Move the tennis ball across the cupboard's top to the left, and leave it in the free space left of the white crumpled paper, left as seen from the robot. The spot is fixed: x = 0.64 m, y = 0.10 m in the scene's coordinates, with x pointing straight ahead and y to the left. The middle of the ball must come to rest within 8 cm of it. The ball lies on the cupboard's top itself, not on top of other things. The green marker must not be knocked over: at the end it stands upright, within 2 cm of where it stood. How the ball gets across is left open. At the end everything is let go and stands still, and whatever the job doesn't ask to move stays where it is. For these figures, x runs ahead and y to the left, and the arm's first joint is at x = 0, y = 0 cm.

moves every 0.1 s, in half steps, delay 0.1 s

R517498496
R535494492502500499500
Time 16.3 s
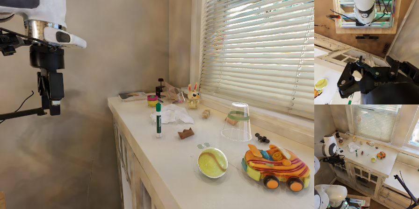C516 R430535359493599487431504572088e360445275

R568490486503500497500
R600486481
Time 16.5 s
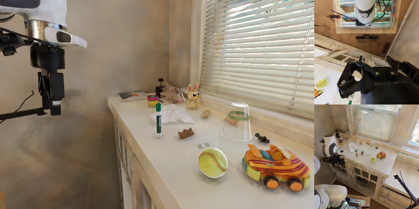C516 R431535358493599487431504572088e360445276

R631482474506500498500
R651482470
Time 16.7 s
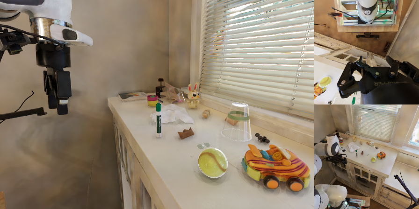C516 R438534357494599489431504573088e361444277

R668482467506498498500
R678484466
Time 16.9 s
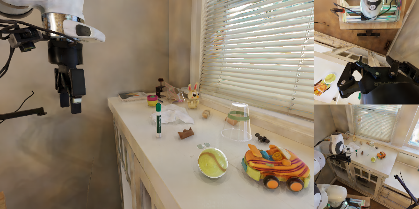C516 R448533354495599491432503573088e364442280

R684486467503498497500
R687490467503498497500
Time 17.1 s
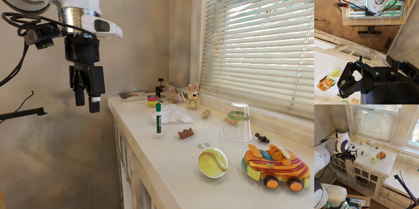C516 R460531351496600493432502573088e369440284

R690494467
R691496466502496499500
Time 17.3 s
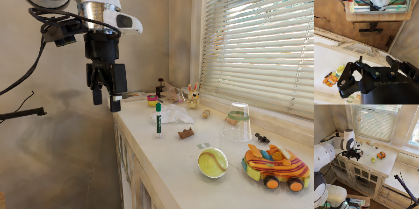C516 R473530349497600495433501574088e376437289

R693500465502496499500
R693504465503496497500
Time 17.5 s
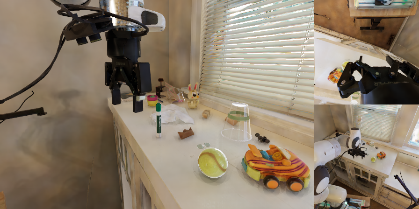C516 R486530346498600497433501574088e383436293

R681508469
R668512475504498499500
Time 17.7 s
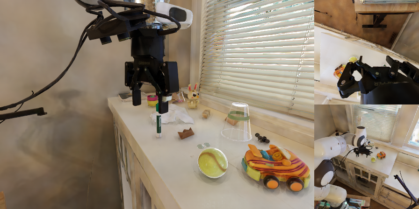C516 R499530343499600497432501574088e392435298

R645516483
R628520486504498499500
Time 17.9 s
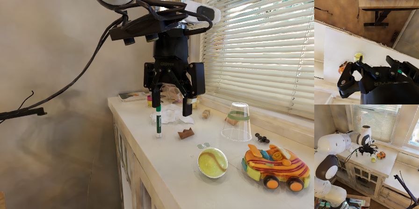C516 R510530340499600498433501574088e400436303

R603522491
R585520493
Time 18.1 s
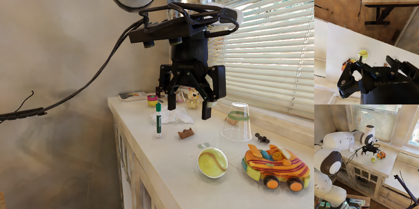C516 R519532339500600498433501574088e406437306

R562516497
R547512498
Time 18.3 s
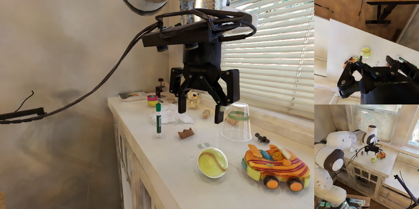C516 R524533338500600498433501574088e411439309

R531508500
R521504501
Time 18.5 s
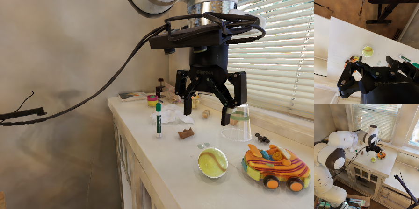C516 R527534338500600498433501574088e413440310

R514502501
R510500500
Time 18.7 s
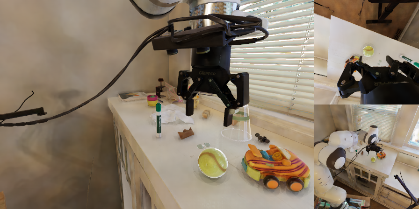C516 R528535338500600498433501574088e414440311

R510500500
R509502498
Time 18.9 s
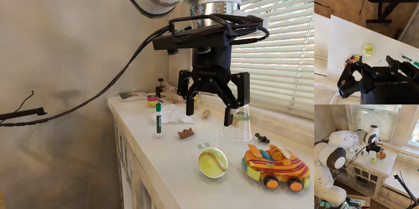C516 R528535338500600499432501574088e414440311

R507502499
R504502499
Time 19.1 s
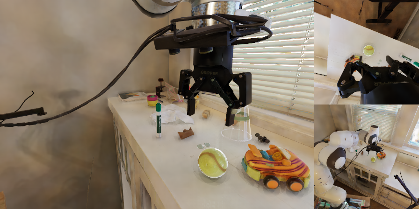C516 R528534338500600499432500573088e414440311

hold
hold
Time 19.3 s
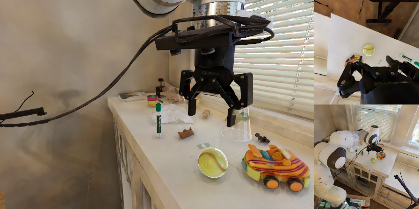C516 R529535338500600499432500573088e415440311

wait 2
R507526497
R517552492
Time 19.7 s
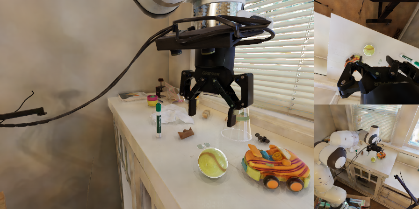C516 R529535338500600500432500573088e415440311

R517580489
R510596490
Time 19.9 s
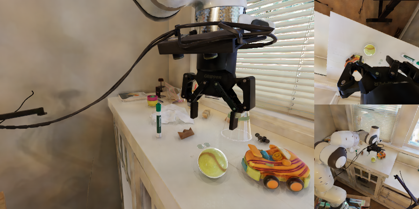C516 R531538338500600500432500573088e417441312

R504594492
R496576495
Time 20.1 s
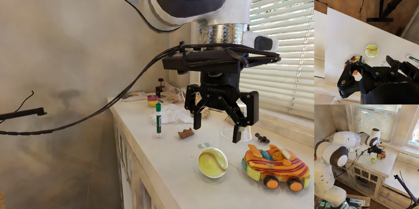C516 R532545337500600500432500573088e420442314

R493558498
R492544499
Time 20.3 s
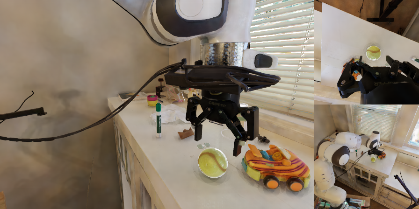C516 R533551336500600499432500573088e422444315

R490534500
R487530500
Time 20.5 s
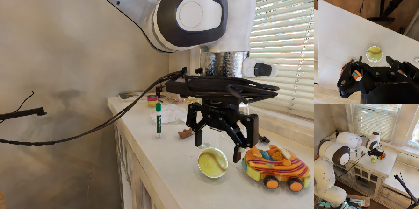C516 R533554336500600499432501573088e423444316

R487526500
R487524500
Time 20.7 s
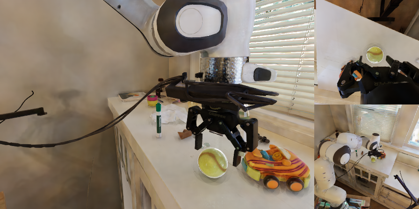C516 R533556336500600499432501573088e424445316

R487522500
R487522500
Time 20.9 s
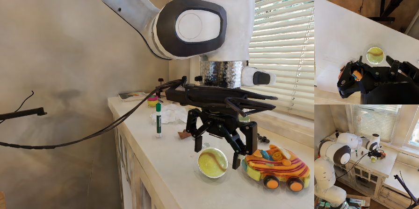C516 R533558336500600499432501573088e425445316

R487522500
R488516502
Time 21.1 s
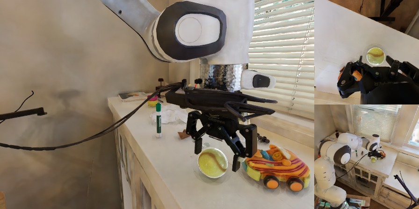C516 R533559336500600499432501573088e425445317

R488512502
R488506502
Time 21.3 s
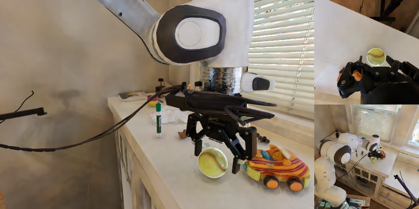C516 R533560336500600499432501573088e425446317

R487504503
R487504503503500500460
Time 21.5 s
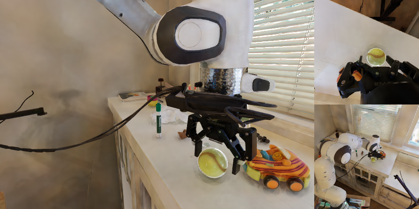C516 R533560336500600499432501573088e425446317

R487504503503500500460
R488502502503498500460
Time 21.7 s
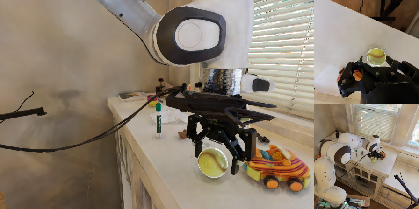C516 R533561336500600499432500573080e426446317

R488500502502498499460
R491496502502500499460
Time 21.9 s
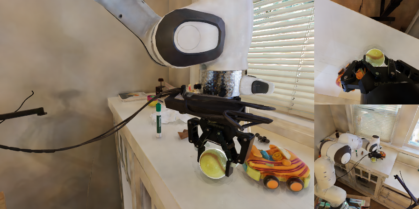C516 R533561336500600500432500573064e426446317

R490490500500500500460
R490490500500500500460
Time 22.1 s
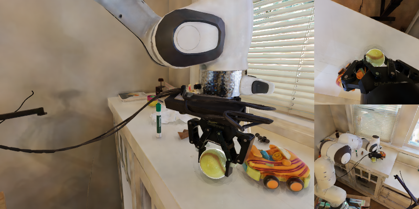C516 R533561336500600500432500573062e425446317

R490490500500500500460
R491490502
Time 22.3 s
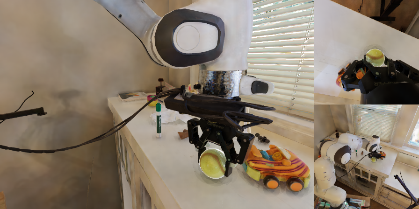C516 R533561336500600500432500573062e425446317

R491490502
R491490502
R493490501
R493490501
R494492499
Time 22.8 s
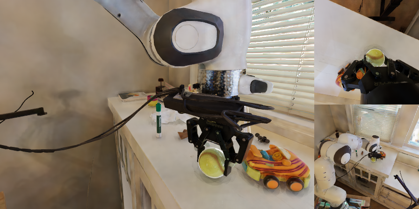C516 R532561336500600500432500573062e425445316

R496496498
hold
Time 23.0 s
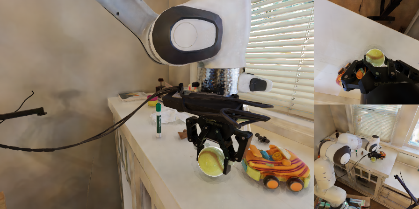C516 R532560336500600500432500573062e424445316

hold
hold
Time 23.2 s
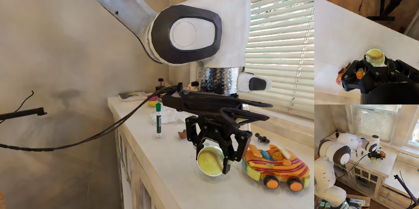C516 R532560336500600500432500573062e424445316

R500488500
R500474500
R498448507
R494424512
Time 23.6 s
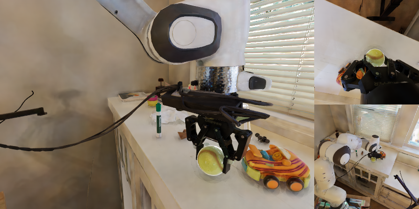C516 R531559336500600500431500573062e423444315

R489398527
R483380539
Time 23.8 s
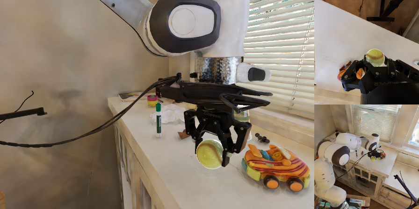C516 R531554337500600500431500572062e421443314

R472374564
R461372583
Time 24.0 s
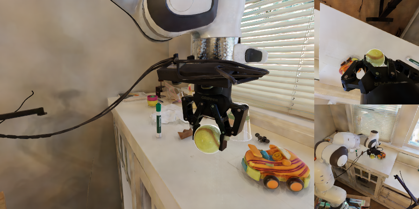C516 R529545340500600501430500572062e417441313

R451384601498506501490
R445398614498508501490
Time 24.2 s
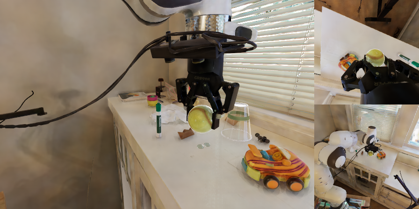C516 R526536347500600501430500572062e413440312

R442416622498510501490
R440432626496510501490
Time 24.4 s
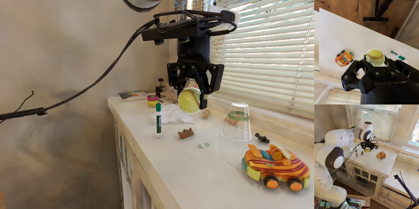C516 R521528356500600502431499572062e410439311

R440448629496510501490
R439460634496510501490
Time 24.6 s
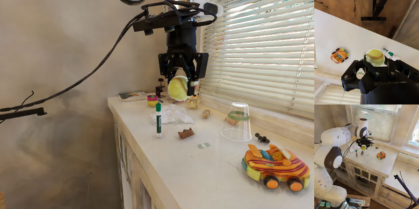C516 R515522366500600502432499573062e408438312

R439474637496512501490
R440482639496512501490
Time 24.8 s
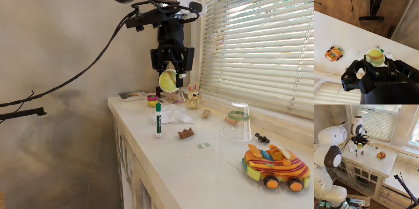C516 R509519376500600501433499574062e406438313

R441498640496512501490
R444510643497512503490
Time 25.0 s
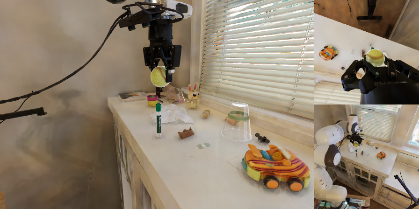C516 R503517387501600501434499575062e405438315

R446528644497512503490
R449542644497512503490
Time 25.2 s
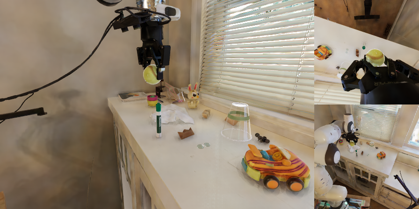C516 R496518397501600502436499576062e405438317

R454560643496512501490
R459574644497512500490
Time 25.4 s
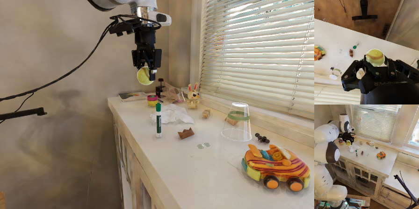C516 R490520407500600501437499578062e406439321

R466596636497512500490
R472612628499510498490
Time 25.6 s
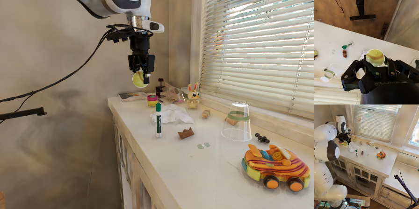C516 R485525417500600500438500579062e408441325

R483622606499510498490
R492626586500510500490
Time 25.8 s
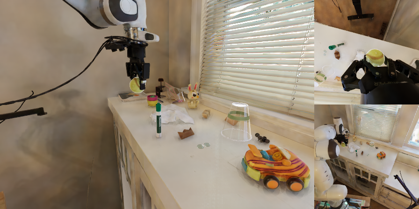C516 R481533425500600500439500580062e410443330

R502616563500508500490
R508608545500508500490
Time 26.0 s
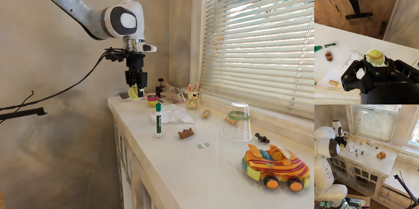C516 R479542431500600500440500580062e412445334

R511590530500506500490
R510576522
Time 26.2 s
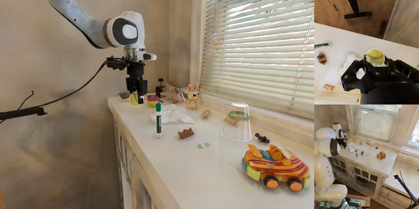C516 R479549433499600500441500581062e414448338

R508560517
R507548512
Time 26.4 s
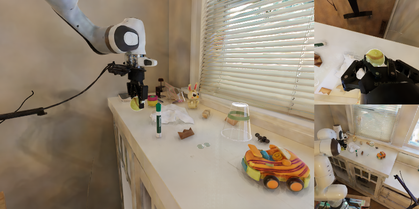C516 R479554434499600500441500581062e415449339

R506538511
R506532511
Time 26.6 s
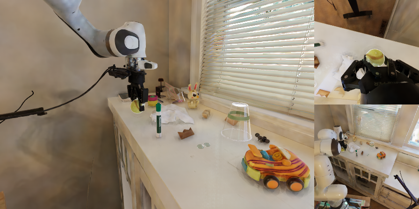C516 R479556434499600500441500581062e415450340

R506526511
R505522509
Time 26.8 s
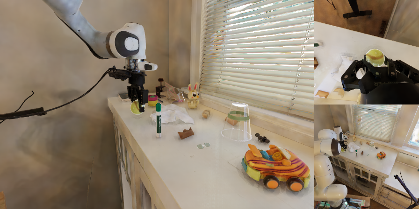C516 R479557434499600500441499581062e416450341

R505520509
R506518508
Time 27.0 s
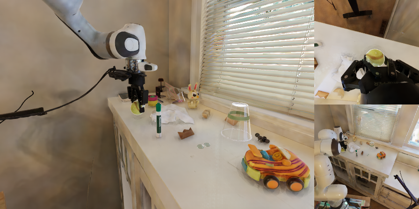C516 R479558434499600500441499581062e416450341

R506518508
R506518508
R506518508
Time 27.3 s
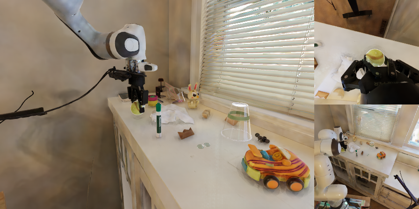C516 R479558435499600500441499581062e416450341

R505512506
R504506505
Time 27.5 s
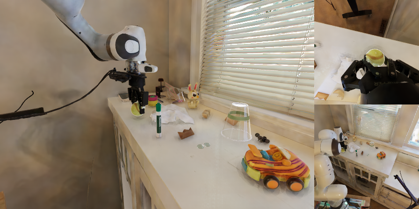C516 R479560435499600500442499582062e416451341

R504500505
R504496505
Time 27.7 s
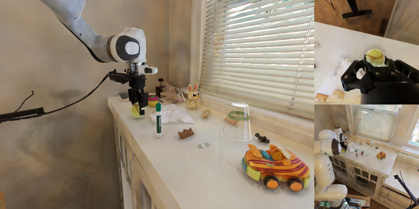C516 R479561435499600500443500582062e417451342

R503494503
R504496502
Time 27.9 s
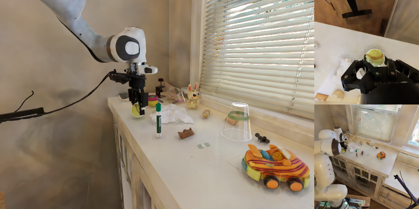C516 R479560435499600500443500582062e417451342

hold
hold
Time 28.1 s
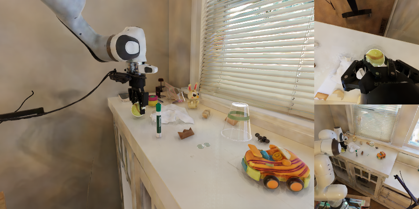C516 R480560436500600501443499582062e417451342

hold
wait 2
R499500498499500498526
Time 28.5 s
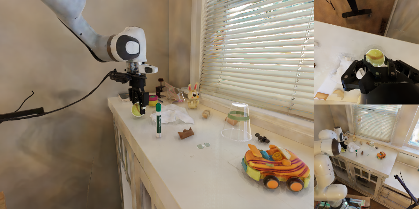C516 R480560436500600500443499582062e417451342

R499498498499500498526
R497498500500500500526
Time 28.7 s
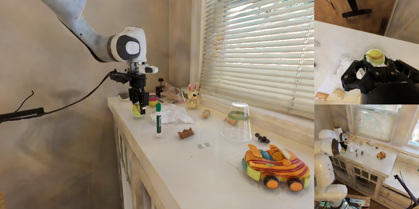C516 R480560436500600500443500582066e417451342

R497498497500500500519
R497500497498500501510
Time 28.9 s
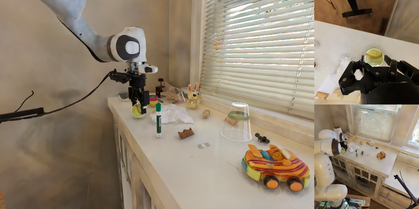C516 R480560436500600500442500582083e417451342

R497500497
hold
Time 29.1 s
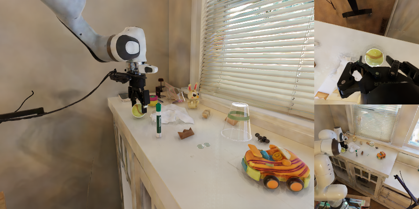C516 R480560436500600500442500582088e417451342

hold
hold
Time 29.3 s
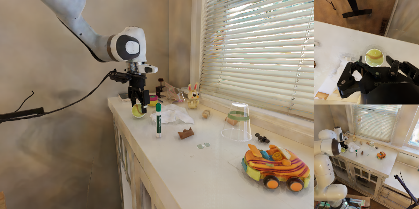C516 R480560436500600500442500582088e417451342

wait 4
R500482500
R500464500
R500432500
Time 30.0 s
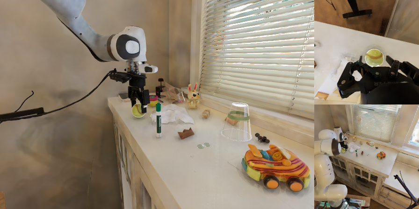C516 R480559436500600499442500582088e416451342

R499404498
R496394495
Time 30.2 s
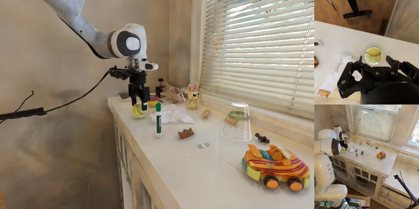C516 R480555436500600499442501582088e416451342

R495394494
R493416495
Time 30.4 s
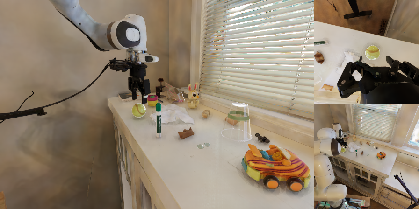C516 R480547436500600499443501582088e415450340

R493438495
R495468497
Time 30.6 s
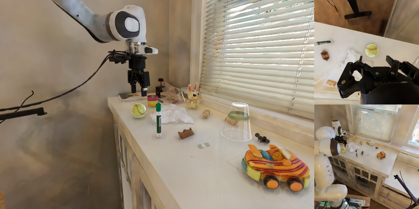C516 R480540436500600499443501582088e414448339

R495486497
R496498498
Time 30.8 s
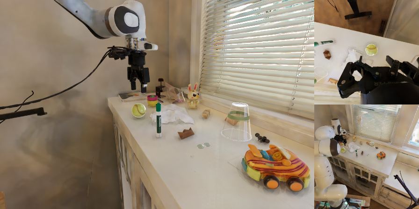C516 R480538436500600499443501582088e413448338

R496500498
R496500498
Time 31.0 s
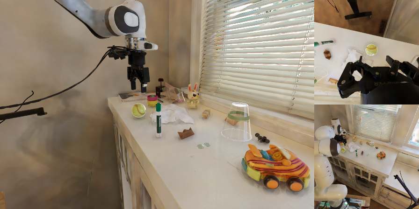C516 R480538436500600499443501582088e413448338

R496500498
R496500498
R496500498
R496500498
R496500498
R496500498
R496500498
R496500498
R496500498
R496500498
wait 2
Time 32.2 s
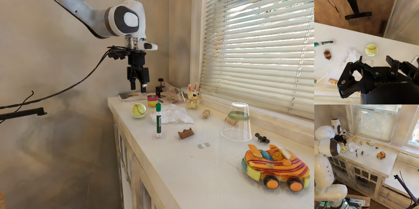C516 R480538435500600499443501582088e413448338

hold
hold
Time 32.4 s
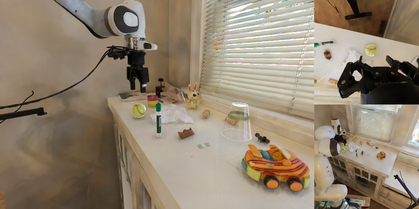C516 R480538435500600499443501582088e413447338

hold
hold
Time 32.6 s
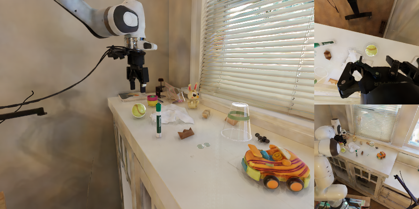C516 R479538435500600499443501582088e413447337

hold
hold
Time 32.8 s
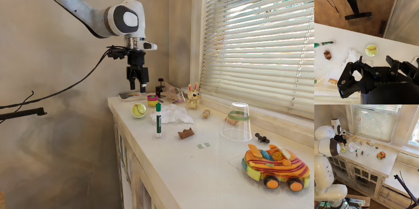C516 R479538435500600499443501582088e413447337

hold
hold
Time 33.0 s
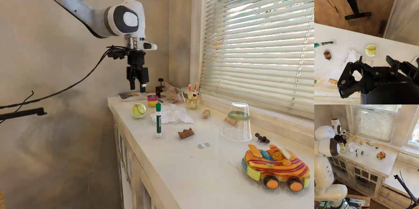C516 R479538435500600499443501582088e413447337

hold
hold
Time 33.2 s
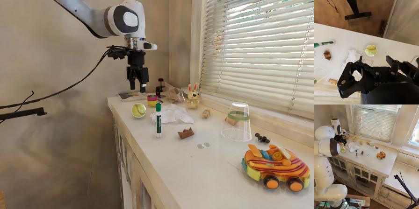C516 R479537435500600499443500582088e413447337

hold
hold
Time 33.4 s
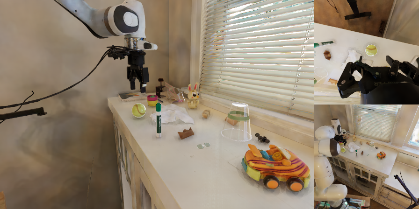C516 R480537435500600499443500582088e413447337

hold
hold
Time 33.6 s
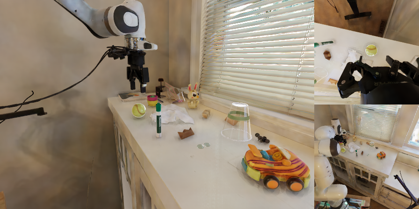C516 R480538435500600500443500582088e413447337

done
